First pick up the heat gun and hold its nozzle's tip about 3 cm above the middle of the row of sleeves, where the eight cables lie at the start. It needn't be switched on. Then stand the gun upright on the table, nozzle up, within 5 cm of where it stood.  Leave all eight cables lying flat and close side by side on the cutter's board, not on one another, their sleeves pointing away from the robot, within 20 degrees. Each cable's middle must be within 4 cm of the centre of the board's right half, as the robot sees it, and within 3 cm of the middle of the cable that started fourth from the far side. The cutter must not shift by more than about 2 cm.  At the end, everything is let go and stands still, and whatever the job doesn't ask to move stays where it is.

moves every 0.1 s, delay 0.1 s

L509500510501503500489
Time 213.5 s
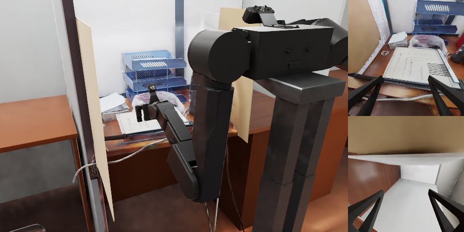C524 R605542549459537583484407534099e698549504 L474608511458536583589500545099e517620403

L518500521503507500489
L524500529504509500494
L524500533504509500500
L526499534504509500500
L527501533503509499500
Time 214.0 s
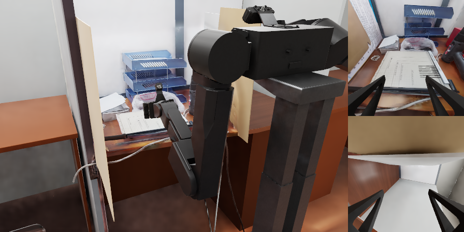C524 R605542549459537583484407534099e698549504 L484608522469531590594500533088e516620408

L527501533503509499500
L526501533504509500500
L526500533504509500500
L526501532503509499500
L527500533503510499500
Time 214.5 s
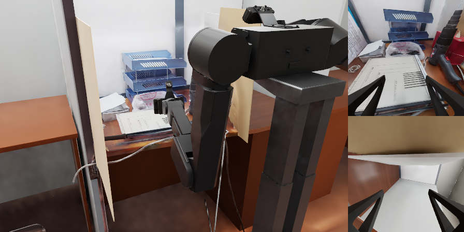C524 R605542549459537583484407534099e698549504 L495608535481525595598499520088e515620416

L526500533504510500500e490496525
L526500533504509499500e490495526
L526503532502509500500
L525502532503509500500
L527501533503510500500
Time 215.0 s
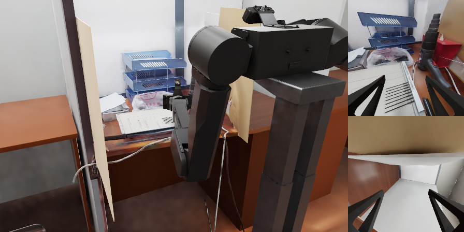C524 R605542549459537583484407534099e698549504 L507608550496519598600500504088e512618427

L528500532503510499500
L525500531503509499500
L523501528502507499500
L520501524502506499500e491490524
L517500519502506500500e489491520
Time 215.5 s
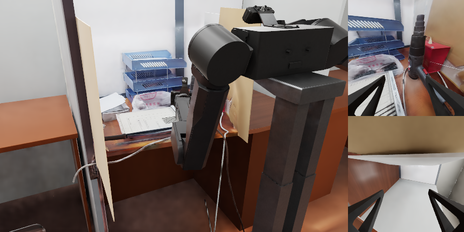C524 R605542549459537583484407534099e698549504 L518608563511512599599499489088e510615439

L513501515500505502500
L505502512500503501500
L505500511
L505500510501502500500
L506498509501503500500e492493510
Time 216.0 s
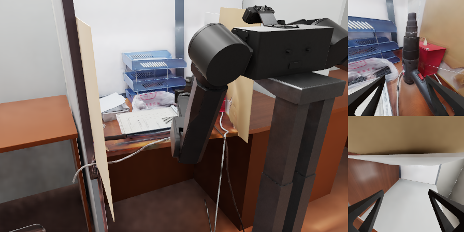C524 R605542549459537583484407534099e698549504 L523609569516511598599501483088e507613445

L507499509e491493511
L507497509501503501500
L501499508
L498501505
L499499503
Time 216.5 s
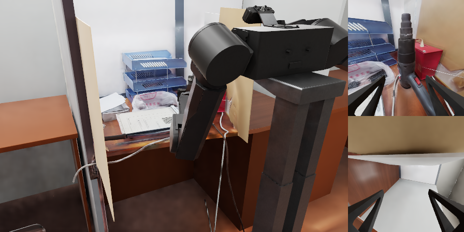C524 R605542549459537583484407534099e698549504 L527608572520510597598501480088e506611449

L500498502
L499498502
L499498502
L499498502
L499499502
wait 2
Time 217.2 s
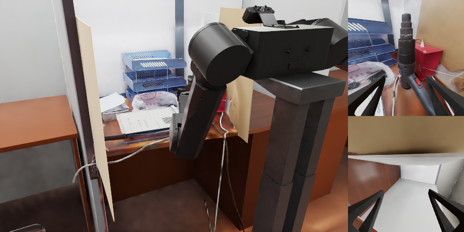C524 R605542549459537583484407534099e698549504 L527608573520510597598501480088e506610451

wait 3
L503500511
L506501522
L509501532
L517501537
L516504530
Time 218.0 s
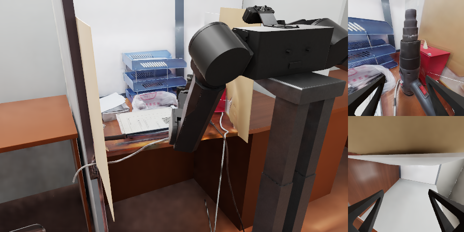C524 R605542549459537583484407534099e698549504 L527608581520509598598501480088e505606457

L512507525e501482527
L509508521e499482524
L510507519
L509503517
L511503513
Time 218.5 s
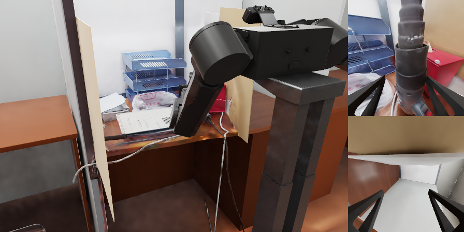C524 R605542549459537583484407534099e698549504 L529609593520509598598502480088e506598470

L510503509
L509501507
L509501507e500490511
L510499509e500488512
L508499509
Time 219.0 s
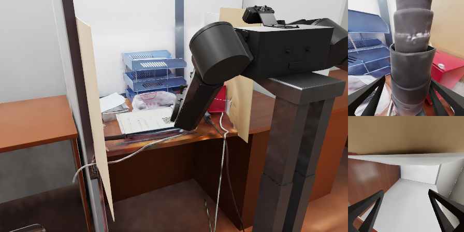C524 R605542549459537583484407534099e698549504 L532610597520509597598500480088e507594475

L505501508
L508502504
L509500502
L507499501
L506499501
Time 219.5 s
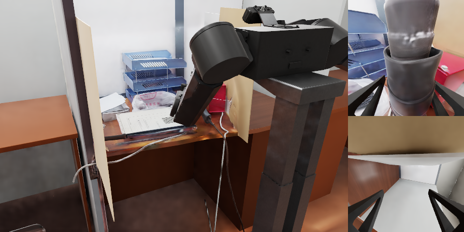C524 R605542549459537583484407534099e698549504 L531611599520510597598502480088e507591478

L506498501
L507497501
L506497501
L504498500
hold
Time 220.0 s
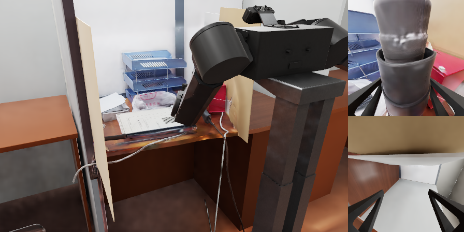C524 R605542549459537583484407534099e698549504 L533610600521510597598501479088e507591478

hold
hold
L500501500500500500460
L500500500501500500460
L500500500500500500460
L500500500500500500460
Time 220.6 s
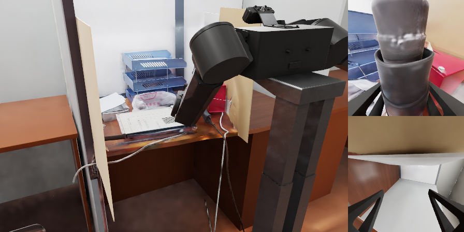C524 R605542549459537583484407534099e698549504 L533610600521510597598501479067e507591478

L500500500500500500460
L500501500500500500460
hold
hold
L500488497499500495490
L499476494498499491490
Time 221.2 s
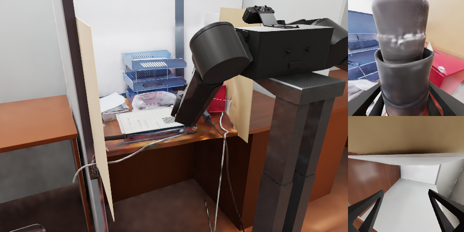C524 R605542549459537583484407534099e698549504 L533610600521511597598500479067e508591478

L497466489500498485490
L498460487502499481490
L495457488503498481490e496512485
L493458489503497481490e496509487
L496465486503499484490
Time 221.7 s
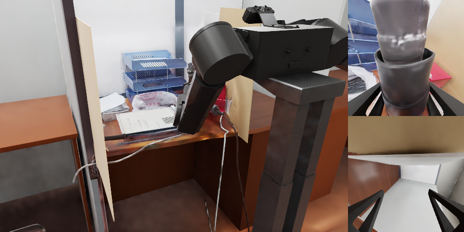C524 R605542549459537583484407534099e698549504 L533604594521515597594469485067e509598471

L496473485501498481490
L497477485500498480490
L500475486502498480490e505510488
L503472487503498480490e503508490
L502475486502499483490
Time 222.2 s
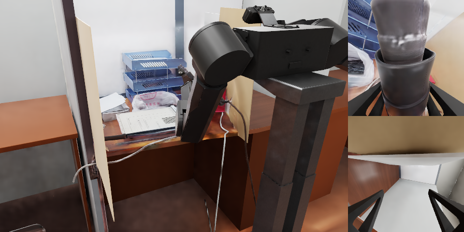C524 R605542549459537583484407534099e698549504 L530600586520514597576436494067e511605463

L499480484501499482490
L497482484501497481490
L501479485501498480490e505508489
L504475486502499480490e501505491
L499474486503499485490
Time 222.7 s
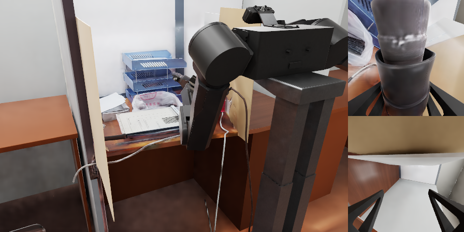C524 R605542549459537583484407534099e698549504 L530600579521515597550413503067e516609457

L497480484502498482490
L497485484500497480490
L503483486501498480490e505506490
L504479488502498481490e500504492
L501481487502499485490
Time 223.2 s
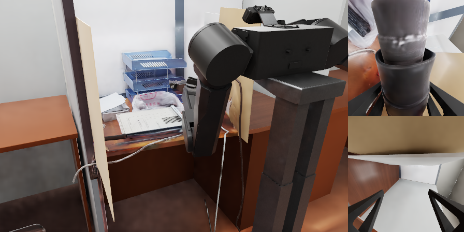C524 R605542549459537583484407534099e698549504 L529600573521514597519402510067e519612452

L501488486501498482490
L502492487500497480490e509506488
L507491488500498480490e506505489
L503488488501499485490
L502489488502498482490
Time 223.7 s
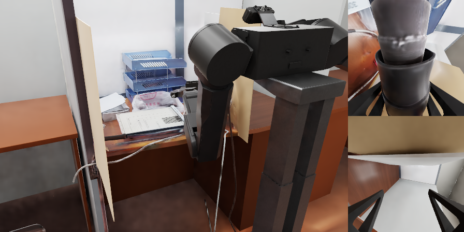C524 R605542549459537583484407534099e698549504 L531603567521515597484403518067e524615447

L503492489501497480490
L506493490500497480490e507504490
L504492492501497481490e500503491
L500490494502500494490
L498495495502499494490
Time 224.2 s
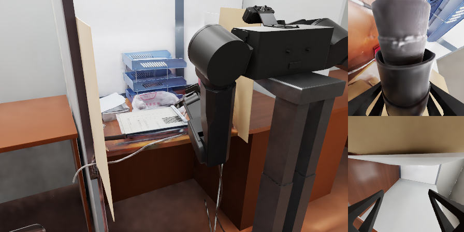C524 R605542549459537583484407534099e698549504 L533606563521513597455414522067e528617443

L497495497502498491490e495502494
L500495498502498490490e495501496
L501499498501500495490
L500498498501500495490
L501498498501499495490
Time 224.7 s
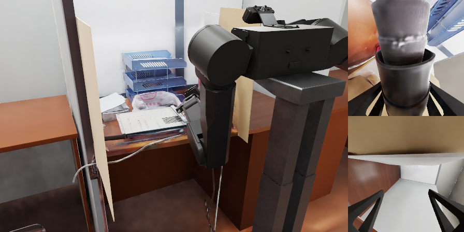C524 R605542549459537583484407534099e698549504 L533609562521512597444420522067e528618441

L501497500502499493490
L503496500502499492490
L503494500502499495490
L502490500503500498490
L502489501503500499490e498500501
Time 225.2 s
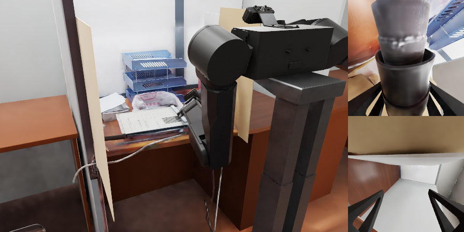C524 R605542549459537583484407534099e698549504 L533612562521513597438425523067e530618440

L502489501503500499490
L501491500
L500491500
L500491500
L499492500
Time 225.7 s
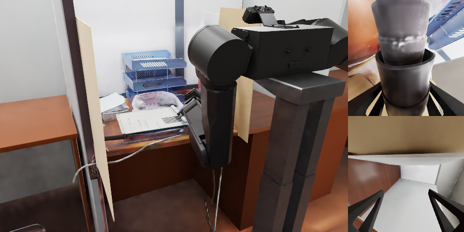C524 R605542549459537583484407534099e698549504 L533611562521512597437426523067e530618440

L498493500
L498494500
L499496500
L499497501
L500498501
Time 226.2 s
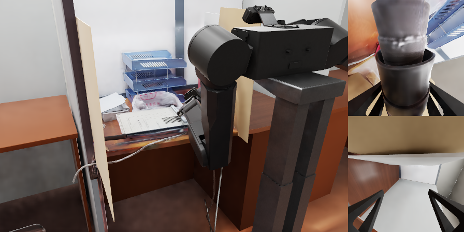C524 R605542549459537583484407534099e698549504 L533610562520510597437425521067e529618440

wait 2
L499498498
L498497495
L498498493
L498500492
L498505490
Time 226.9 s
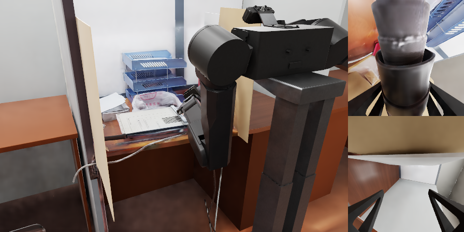C524 R605542549459537583484407534099e698549504 L532607560521509597437425520067e529618439

L498506490
L498505493
L499505496
L499505497
L499505497
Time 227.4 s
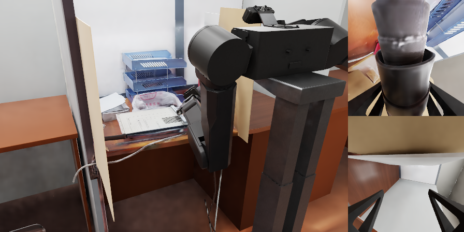C524 R605542549459537583484407534099e698549504 L532607559521509597437425521067e529618438

L499505497
L499505497
L500505497
L500503498
hold
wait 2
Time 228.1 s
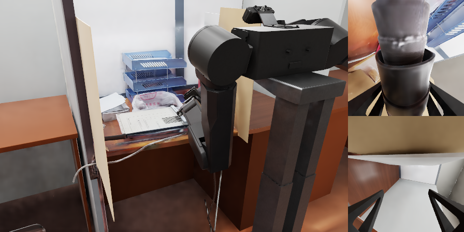C524 R605542549459537583484407534099e698549504 L533608558521510597437425521067e529619437

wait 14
L499495501501501504490
L498490501502501509490
L496482503504501516490
L497476506506502519490
L497472511507503520490
L496472514508503521490
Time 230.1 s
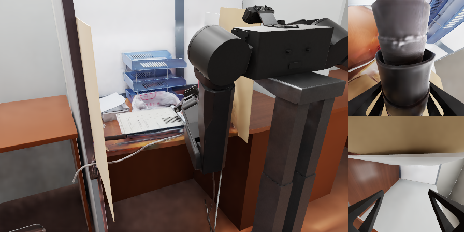C524 R605542549459537583484407534099e698549504 L530605558520513597457412520067e521618438

L497476516507503520490
L498481516506502520490e465487518
L497484517506502520490e464486519
L497489517505503521490
L493493517504501520490
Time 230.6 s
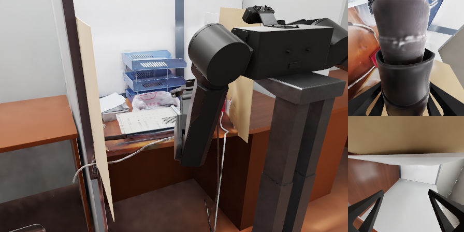C524 R605542549459537583484407534099e698549504 L530598562521509597487402512067e508614443

L495492517504501520490
L496489518505502520490
L496488519505502520490
L495492520505501520490
L496494520505501520490
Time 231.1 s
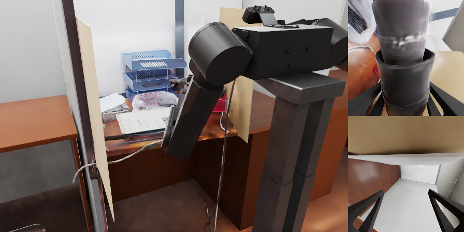C524 R605542549459537583484407534099e698549504 L530595568522510597521402505067e499608450

L497498520504500521490
L497498521504501520490
L497497522505501520490
L495496523505500521490
L495497523504500520490
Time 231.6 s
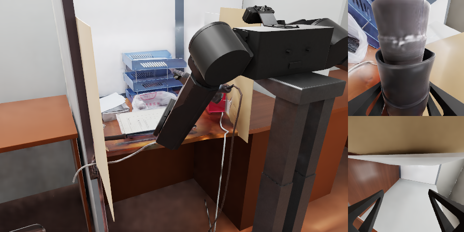C524 R605542549459537583484407534099e698549504 L531596576522510597555417496067e492600459

L495496522505500520490
L494495522506500520490
L494496522505500520490
L493497523505499521490
L493495523506499521490e500482521
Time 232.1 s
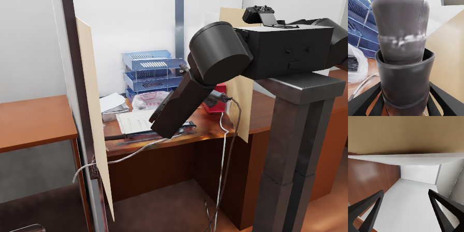C524 R605542549459537583484407534099e698549504 L532597583523511597577438489067e490593466

L495496523505500520490e503482521
L500498524505500518490
L503499524506501519490
L501500524506501520490
L498502523506500520490
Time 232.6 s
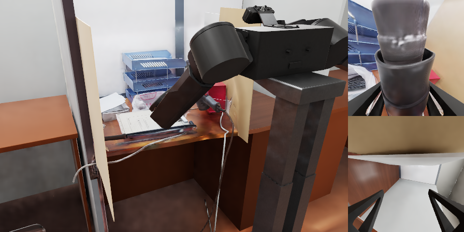C524 R605542549459537583484407534099e698549504 L533600590523511597593468482067e491586474

L497504524505499520490
L498507521505499517490
L499507518504500513490
L496506515503499511490
L493501513503498508490
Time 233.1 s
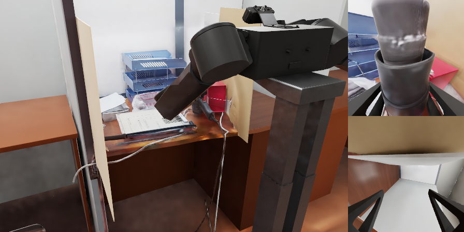C524 R605542549459537583484407534099e698549504 L535607596522511597597495478067e495580481

L493497511503498505490
L495494510503499503490
L496495509503499503490
L494497508502498503490
L493500508501498503490
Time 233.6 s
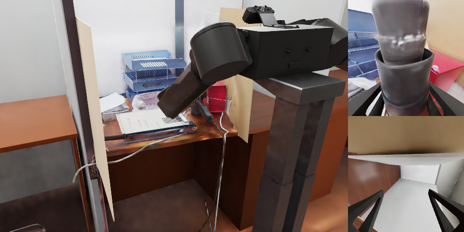C524 R605542549459537583484407534099e698549504 L535610598522510597598498478067e497579483

L493502507501498503490
L493503506501498503490
L493503505
L492503505500499503490
L492503505500499503490
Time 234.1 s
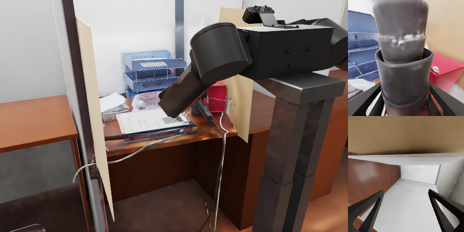C524 R605542549459537583484407534099e698549504 L536610598523509597597498477067e498579484

L491503504500498503490
L491502504500497503490
L492502504500498503490
L492502503
L492502502
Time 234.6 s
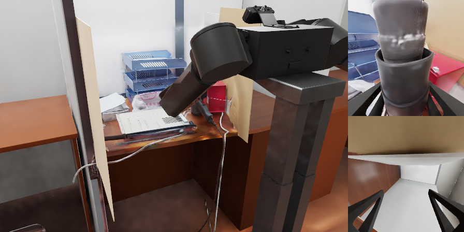C524 R605542549459537583484407534099e698549504 L535610599522509597597500478067e499579484

L494502501
L495501501
L496501501
L497501500
hold
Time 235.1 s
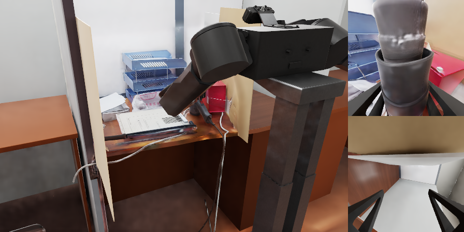C524 R605542549459537583484407534099e698549504 L534610600521509597598501479067e499578485

hold
hold
L501501500500500499522
L501501500500500499522
L500501499500500500520
L502501499
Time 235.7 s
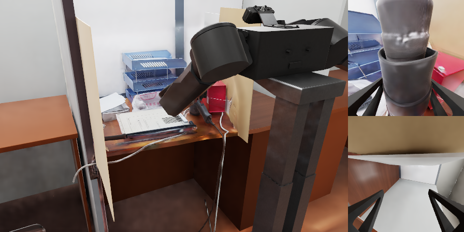C524 R605542549459537583484407534099e698549504 L533610600520509597598501479087e498578484

L503500499
L503500499
hold
L499500487
L496499474
L494500462499502500500
L493509456497502500500
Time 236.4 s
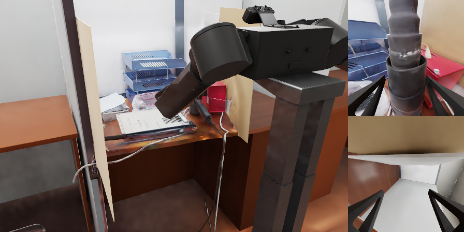C524 R605542549459537583484407534099e698549504 L530607594520509598598502480087e492580479

L498505458498503500500
L500505466494507504500
L497508472489510508500
L490508479489509511500
L487501487490509511500
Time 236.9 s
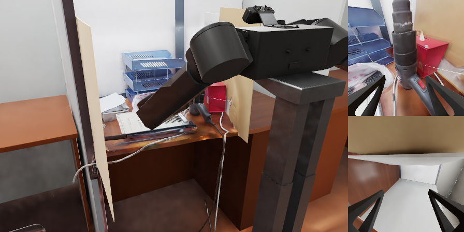C524 R605542549459537583484407534099e698549504 L528613579527525593595507471087e480582468

L489498491490509511500
L489500490490509511500e484482499
L488505488489509510505e486484498
L486507488489508510505
L483504490489508511500
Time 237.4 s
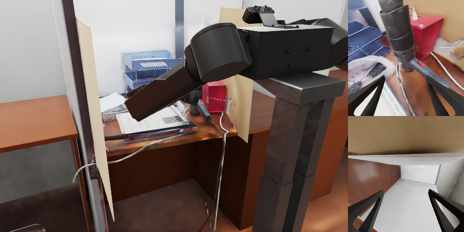C524 R605542549459537583484407534099e698549504 L523616572535549580586516452090e471573468

L483504491489508511500
L481507491489507511500
L480510490488506512500
L479510490487506512500
L481508491488507511500
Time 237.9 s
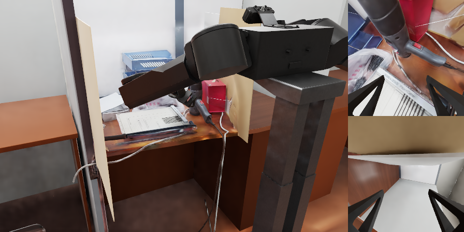C524 R605542549459537583484407534099e698549504 L518619566534572560573520434091e468563471

L480507492489506511505
L482508491488506511505
L484508491488507511500
L486507493488507511500
L489506493488507510500
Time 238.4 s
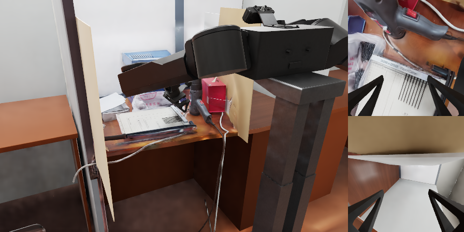C524 R605542549459537583484407534099e698549504 L509624559525589537558517420095e468554475

L488507493488507510500
L486508492488507511500
L487507493489506510500e514495513
L493503497494504506500e510499508
L494503499495502504500
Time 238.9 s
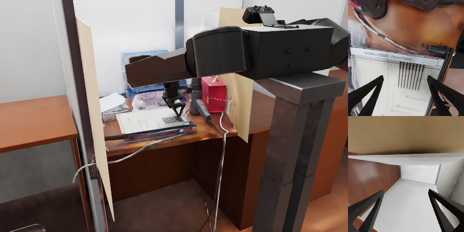C524 R605542549459537583484407534099e698549504 L503628553511598515543508410095e473549482

L493504496494503505500
L494502499495503506500
L495501498495503505500
L497501500497502503500
L497501500497502503505
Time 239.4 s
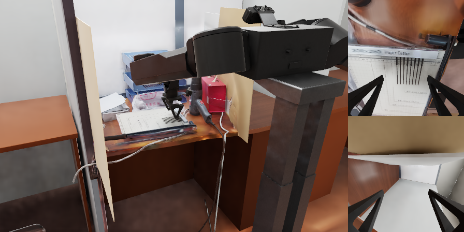C524 R605542549459537583484407534099e698549504 L500629551504600505537503407095e477548486

L495501497495503504505
L496501499496502504500
L498499502
L500499502
L501499502
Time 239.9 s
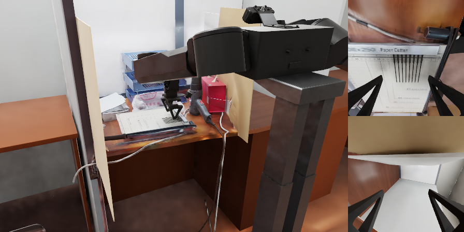C524 R605542549459537583484407534099e698549504 L499630550499600500534500406099e480547487

L501499502
L502498501
L501498501
hold
hold
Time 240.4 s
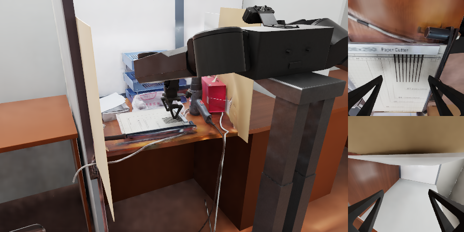C524 R605542549459537583484407534099e698549504 L499630550499600500534500406099e481547488

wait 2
L504505501
L506510502
L505510501
L501512498
L498513496
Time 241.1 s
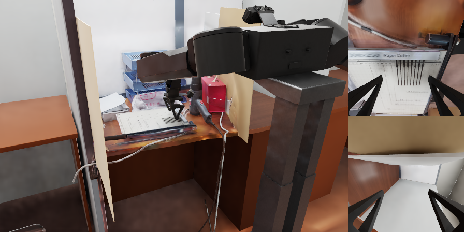C524 R605542549459537583484407534099e698549504 L501630552500600501534501406099e483547489

L499516495
L501515495
L502517493
L501518493
L500518492
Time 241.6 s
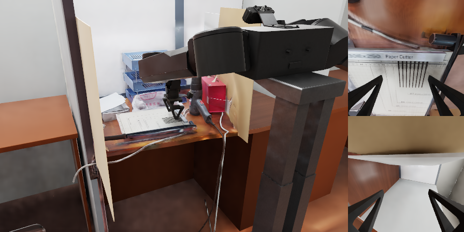C524 R605542549459537583484407534099e698549504 L501632553499600502534502406099e484548490

L501516492
L501513493
L501512493
L500511493
L500511493
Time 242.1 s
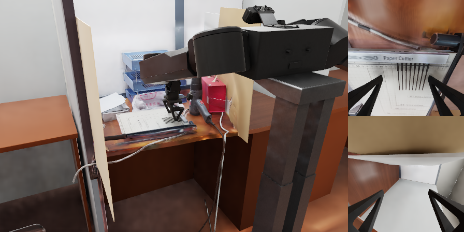C524 R605542549459537583484407534099e698549504 L501634553499600501534501406099e485549490

L500511493
L501509494
L501504497
L500503498
L501503498
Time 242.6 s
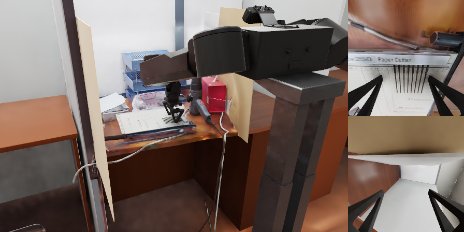C524 R605542549459537583484407534099e698549504 L501636552499600500534500406099e485550490

L500503498
L500502498
L500502498
L501502498
L501502498
L501498498
L501498498
L501500498500501499485
L502501497501501498485
L500503497500500499476
L498503497500499499484
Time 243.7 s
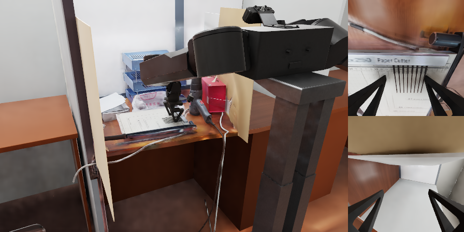C524 R605542549459537583484407534099e698549504 L502636551499600500533500406075e485550490

L495503499500495500476
L494502499500493500485
L492503499499488499493
L490503501500484499500
L491503501500482499500
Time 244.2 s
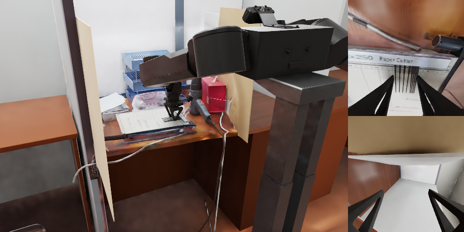C524 R605542549459537583484407534099e698549504 L501636552498600500544501410051e484551489

L493505499499480499500
L497505498500480498500
L499504496500481498500
L501505494499482498500
L502505496500482498500
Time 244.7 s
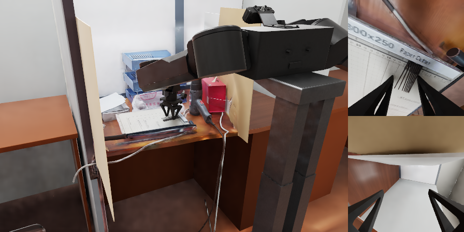C524 R605542549459537583484407534099e698549504 L498636554497600500575502434051e481555486

L502506496500482498500
L502507495499482497500
L502506496499482497500
L501503496500482498500
L501500496500482498500
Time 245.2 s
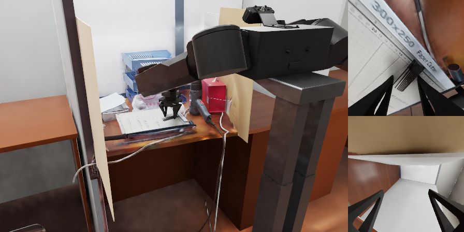C524 R605542549459537583484407534099e698549504 L497636555498600500592502461051e480558484

L501501496500483498500
L500503499500483498500
L500503500500482498500
L500503500500481498500
L502504499500482498500
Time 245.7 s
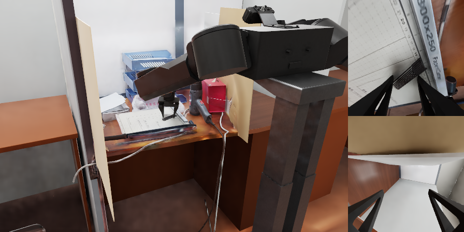C524 R605542549459537583484407534099e698549504 L495636555497600500600503495051e480561483

L505503499500482498500
L506504500500482498500e507501504
L506505500500482498500e507500505
L506502501499484501500
L506501501499483500500
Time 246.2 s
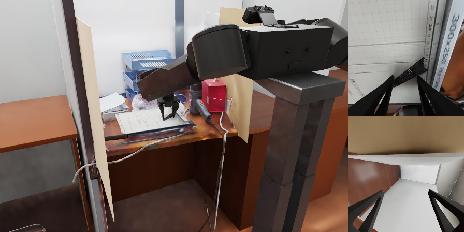C524 R605542549459537583484407534099e698549504 L495636555499600500595501531051e482563484

L506501501500482498500
L505502501500482498500
L504503500500481498500
L504504500500481498500
L505505500500481498500
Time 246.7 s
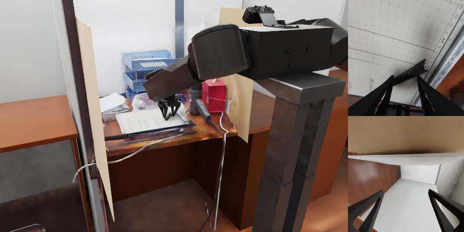C524 R605542549459537583484407534099e698549504 L496636556497600500578502563051e487564487

L504505500499481498500
L505505499499481497500
L504505498499480498500
L504506498499480498500
L505506498499481497500
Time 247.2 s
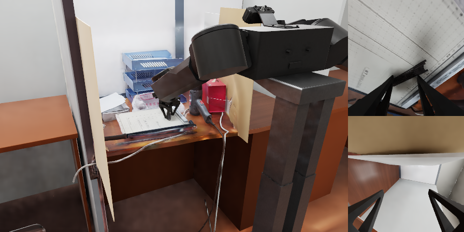C524 R605542549459537583484407534099e698549504 L497636558497600501551501586051e493565489

L505506498499481497500
L504506497499482497500
L505504497498484497500
L505505496498491497500
L505504496498497497500
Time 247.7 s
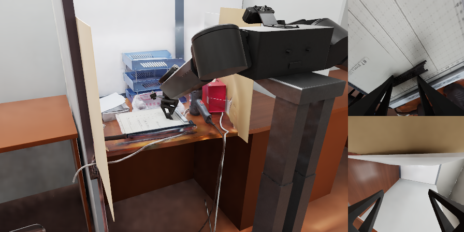C524 R605542549459537583484407534099e698549504 L497636558496600501529500596051e498565492

L502503496
L502502497
L500500500500500500500
hold
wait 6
L501496500500503499500
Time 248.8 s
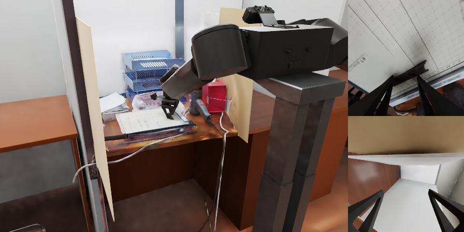C524 R605542549459537583484407534099e698549504 L498636558497600501528500596051e498565492

L501492499500506500500
L499481500501511501519
L494474500501514501519
L491466502503514503529
L493457506504513503520
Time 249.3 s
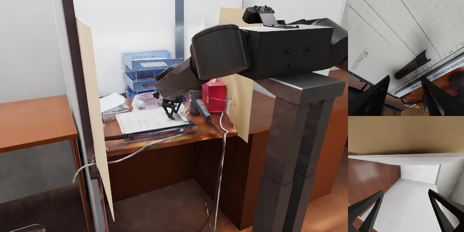C524 R605542549459537583484407534099e698549504 L501632555501600497542502591073e494564491

L496457509505511503522
L495465508504508503514
L496481504503504502507
L494489504502501502500
L494491504
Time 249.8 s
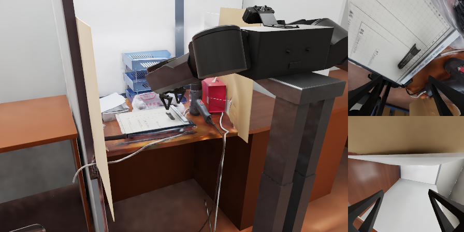C524 R605542549459537583484407534099e698549504 L501621556500600499553501585099e488557490

L493491504
L494491504
L494491504
L494492504
L495495502
L498498501
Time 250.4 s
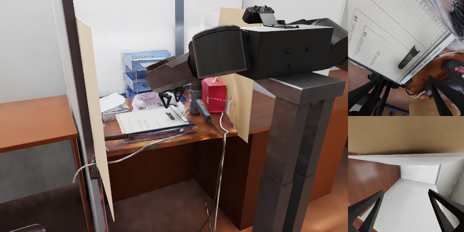C524 R605542549459537583484407534099e698549504 L500619557499600500553500585099e487556490

hold
hold
hold
L498508501500501500460
L496516502500502500460
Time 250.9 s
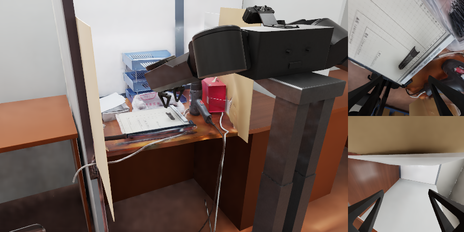C524 R605542549459537583484407534099e698549504 L499619557499600500554500584092e487556490

L495526501499502499460
L496532499498502498460
L501535495496501497461
L505530495496500497477
L505524497497500498500
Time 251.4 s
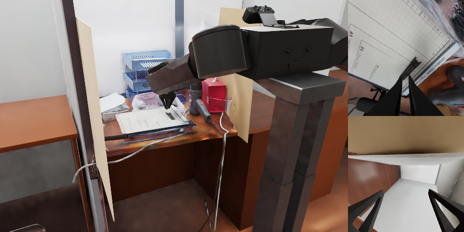C524 R605542549459537583484407534099e698549504 L494626559498600502558500581009e489559490

L504520496498500498500
L506520494497500498500
L508521493497500498500e507506501
L509519494498499498500
L507516495
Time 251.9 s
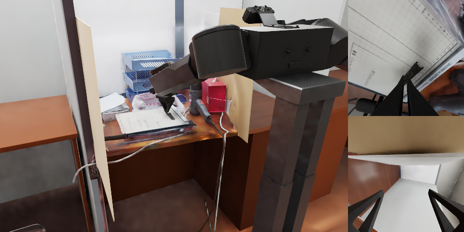C524 R605542549459537583484407534099e698549504 L493631560498600502558500582006e491560491

L508516495
L510517494497500498500
L510517493497500498500
L509515494498500498500
L509514494
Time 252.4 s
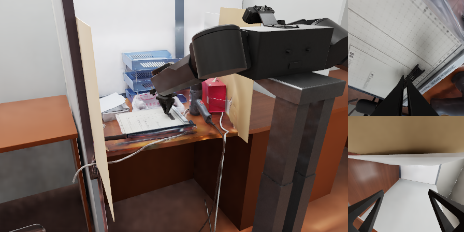C524 R605542549459537583484407534099e698549504 L493633560498600501558500581006e492560491

L509513494498500498500
L509512494498500498500
L509512494498500498500
L508510495
L505504498
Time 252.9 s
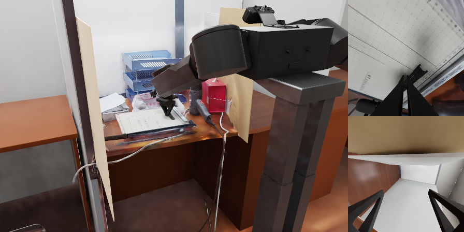C524 R605542549459537583484407534099e698549504 L494635559498600500558501581006e493561491

L503504498
L502503499
L502502498
L501501498
L501500499
L501498499
L501496499
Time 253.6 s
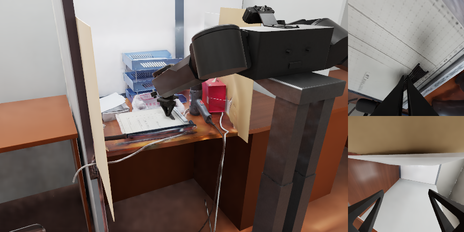C524 R605542549459537583484407534099e698549504 L495636559499600500558501581006e493562491

L500493500
L500490501
L499484502
L496477503
L491471503502503501540
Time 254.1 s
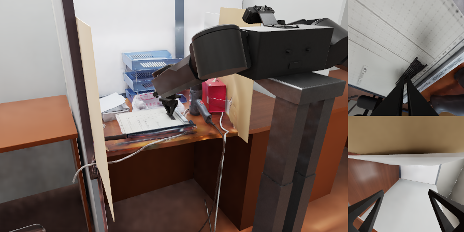C524 R605542549459537583484407534099e698549504 L498634557502600498558501581006e492561491

L489464506503505502540
L487459508504506503540
L490459507503506503540
L491472506503504503540
L492482507503502503532
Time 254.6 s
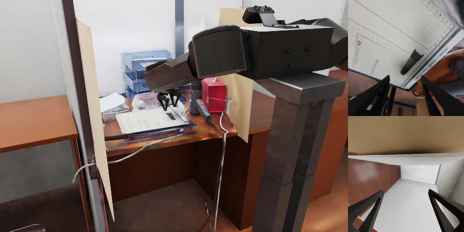C524 R605542549459537583484407534099e698549504 L497623557503600497563500578076e487556489

L493489504502501502517
L492490504502501503506
L492489504502500503500
L492489504502500502500
L493489505
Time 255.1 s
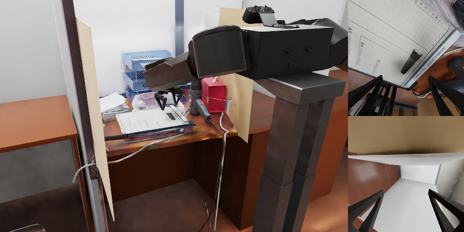C524 R605542549459537583484407534099e698549504 L496622557502600498564500577099e486555489

L495493503
L499498501
hold
hold
hold
L502504501500505500460
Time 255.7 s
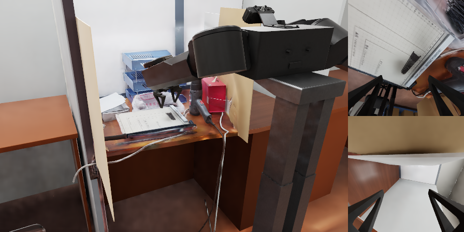C524 R605542549459537583484407534099e698549504 L495620558501600499564500577099e485554489

L505507502500509500460
L507512502500512501460
L509516503499516500460
L511519502498517500460
L508522500498514501476
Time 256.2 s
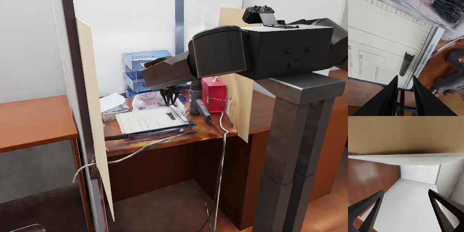C524 R605542549459537583484407534099e698549504 L497622561500600501581499558012e486554490

L513524501498515500500e512502506
L516526500498516499500e514503507
L507516499498509501500
L504510500498505500500
L506511500499506500500
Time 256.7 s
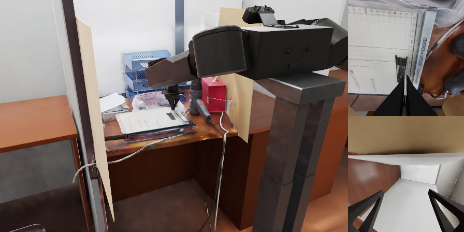C524 R605542549459537583484407534099e698549504 L501628562500600501592500539004e489554491

L506513500499503500500
L505515498
L504517496
L504519495
L505516495
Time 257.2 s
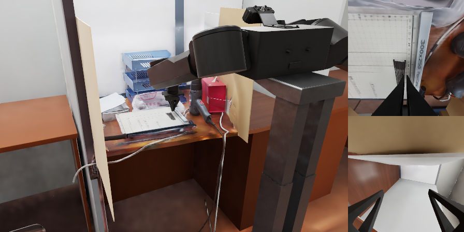C524 R605542549459537583484407534099e698549504 L501631564499600501594500535004e491554492

L506515495
L506515496
L506515495
L506514494
L506512495
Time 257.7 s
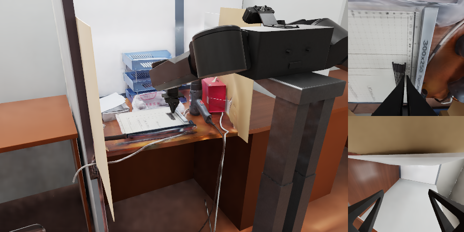C524 R605542549459537583484407534099e698549504 L501633564499600501594500535004e492555493

L506511495e506501502
L506510495e506501502
L503506497
L503504499
L504504499
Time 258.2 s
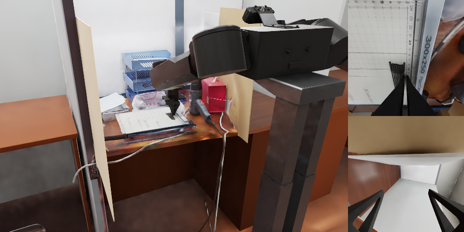C524 R605542549459537583484407534099e698549504 L501636562500600500594500535004e493556493

L503503500
L503502499
L502502499
L502502499
L502502499
L502499499
L501496499
L503496499
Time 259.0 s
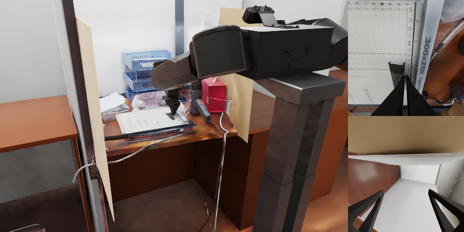C524 R605542549459537583484407534099e698549504 L502636563499600500593501535004e493556493

L504496500
L505497501
L503498500
L503500500
L503502501
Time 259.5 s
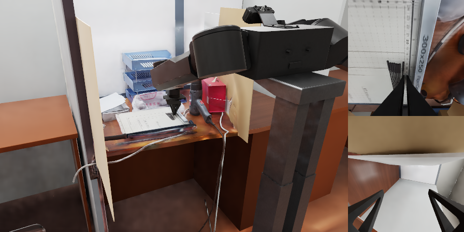C524 R605542549459537583484407534099e698549504 L503635562499600500593501536004e494556493

L503503500
L503504499
L500504498
L499503498
L499503498
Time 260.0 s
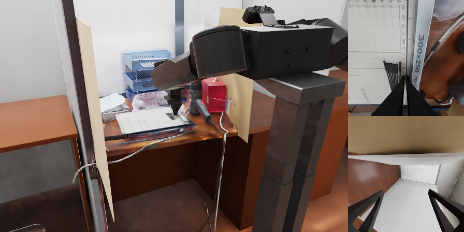C524 R605542549459537583484407534099e698549504 L504636563500600500594500535004e494556493

L499502499
L499502499
L500502499
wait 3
L500500499
L498501499
L497500498
L495500497
L494500497
L494500497
L492500496
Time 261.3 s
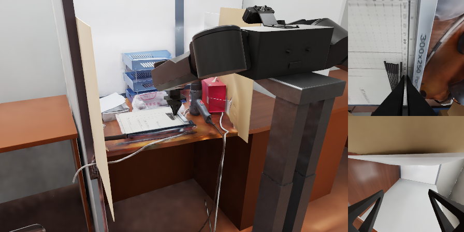C524 R605542549459537583484407534099e698549504 L503636563500600500594500535004e494556493

L490500496
L489500496
L489500496
L489500496
L489500497
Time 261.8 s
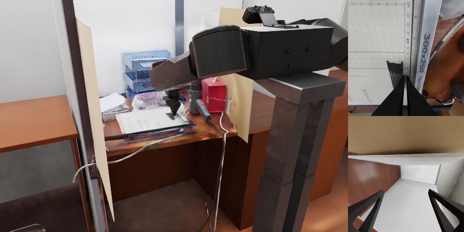C524 R605542549459537583484407534099e698549504 L502636562500600500594500534004e492556493

L491500497
L491500497
L491500497
L492500498
L492500497
L493500498
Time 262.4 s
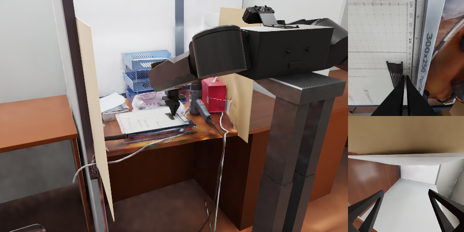C524 R605542549459537583484407534099e698549504 L501636562500600500594500534005e491556492

L495500499
L498500500
hold
L497500499
L496500499
L494500499
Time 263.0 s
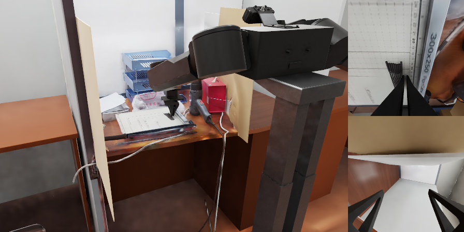C524 R605542549459537583484407534099e698549504 L500636561500600500594500534005e491556492

L494500499
L494500499
L494499499
L495499499
L495500499
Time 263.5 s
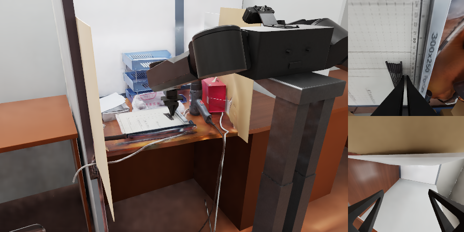C524 R605542549459537583484407534099e698549504 L500636561500600500594500534005e490556491

L497498500
L498497500
L498495501
L499493501
L499490502
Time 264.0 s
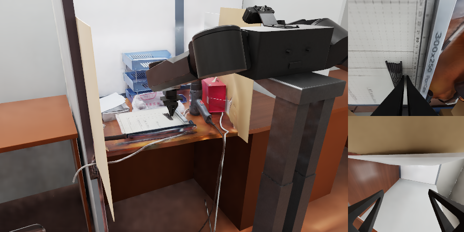C524 R605542549459537583484407534099e698549504 L499636560500600499594500535005e489556491

L501487504
L504481505
L505474507
L502467508503497501538
L501465507503490501538
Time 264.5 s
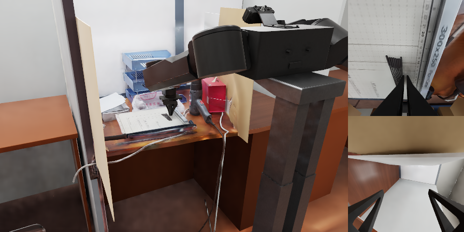C524 R605542549459537583484407534099e698549504 L497632558499600497592502540019e486554490

L503467505503489499540
L505468505503489499540e493479501
L504470506503492499540e495479502
L500472509504496502534
L502482507503498500519
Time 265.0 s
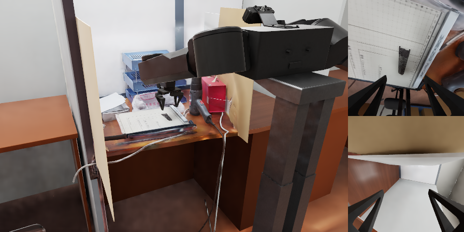C524 R605542549459537583484407534099e698549504 L496622557499600497582502558093e483549489

L505488506502501499507
L505489506
L505489507
L505489507
L505489507
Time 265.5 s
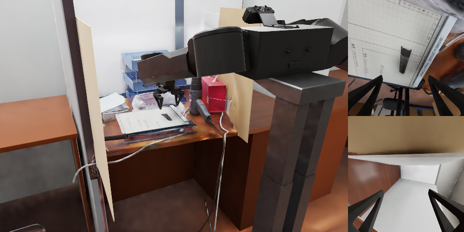C524 R605542549459537583484407534099e698549504 L496622556499600497582502558099e483548489

L504490506
L504493505
L504497502
L502499501
hold
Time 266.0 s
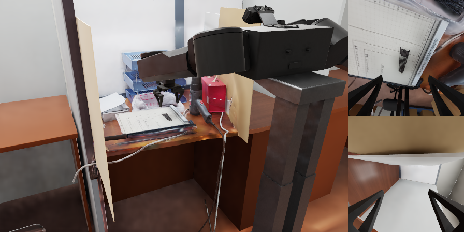C524 R605542549459537583484407534099e698549504 L496620558499600499582501557099e483547490

hold
hold
hold
hold
hold
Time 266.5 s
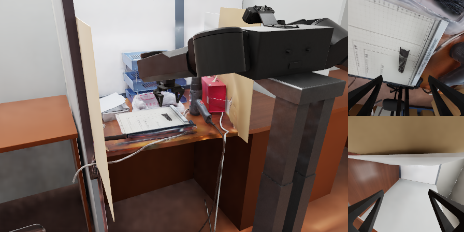C524 R605542549459537583484407534099e698549504 L496620558499600499582501557099e483547490

hold
hold
hold
hold
hold
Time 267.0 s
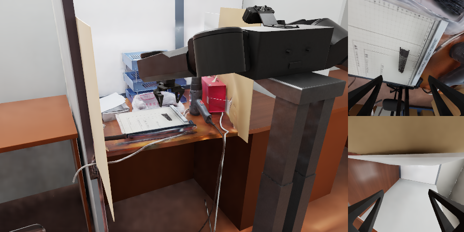C524 R605542549459537583484407534099e698549504 L496619558499600499582501557099e483547490

done
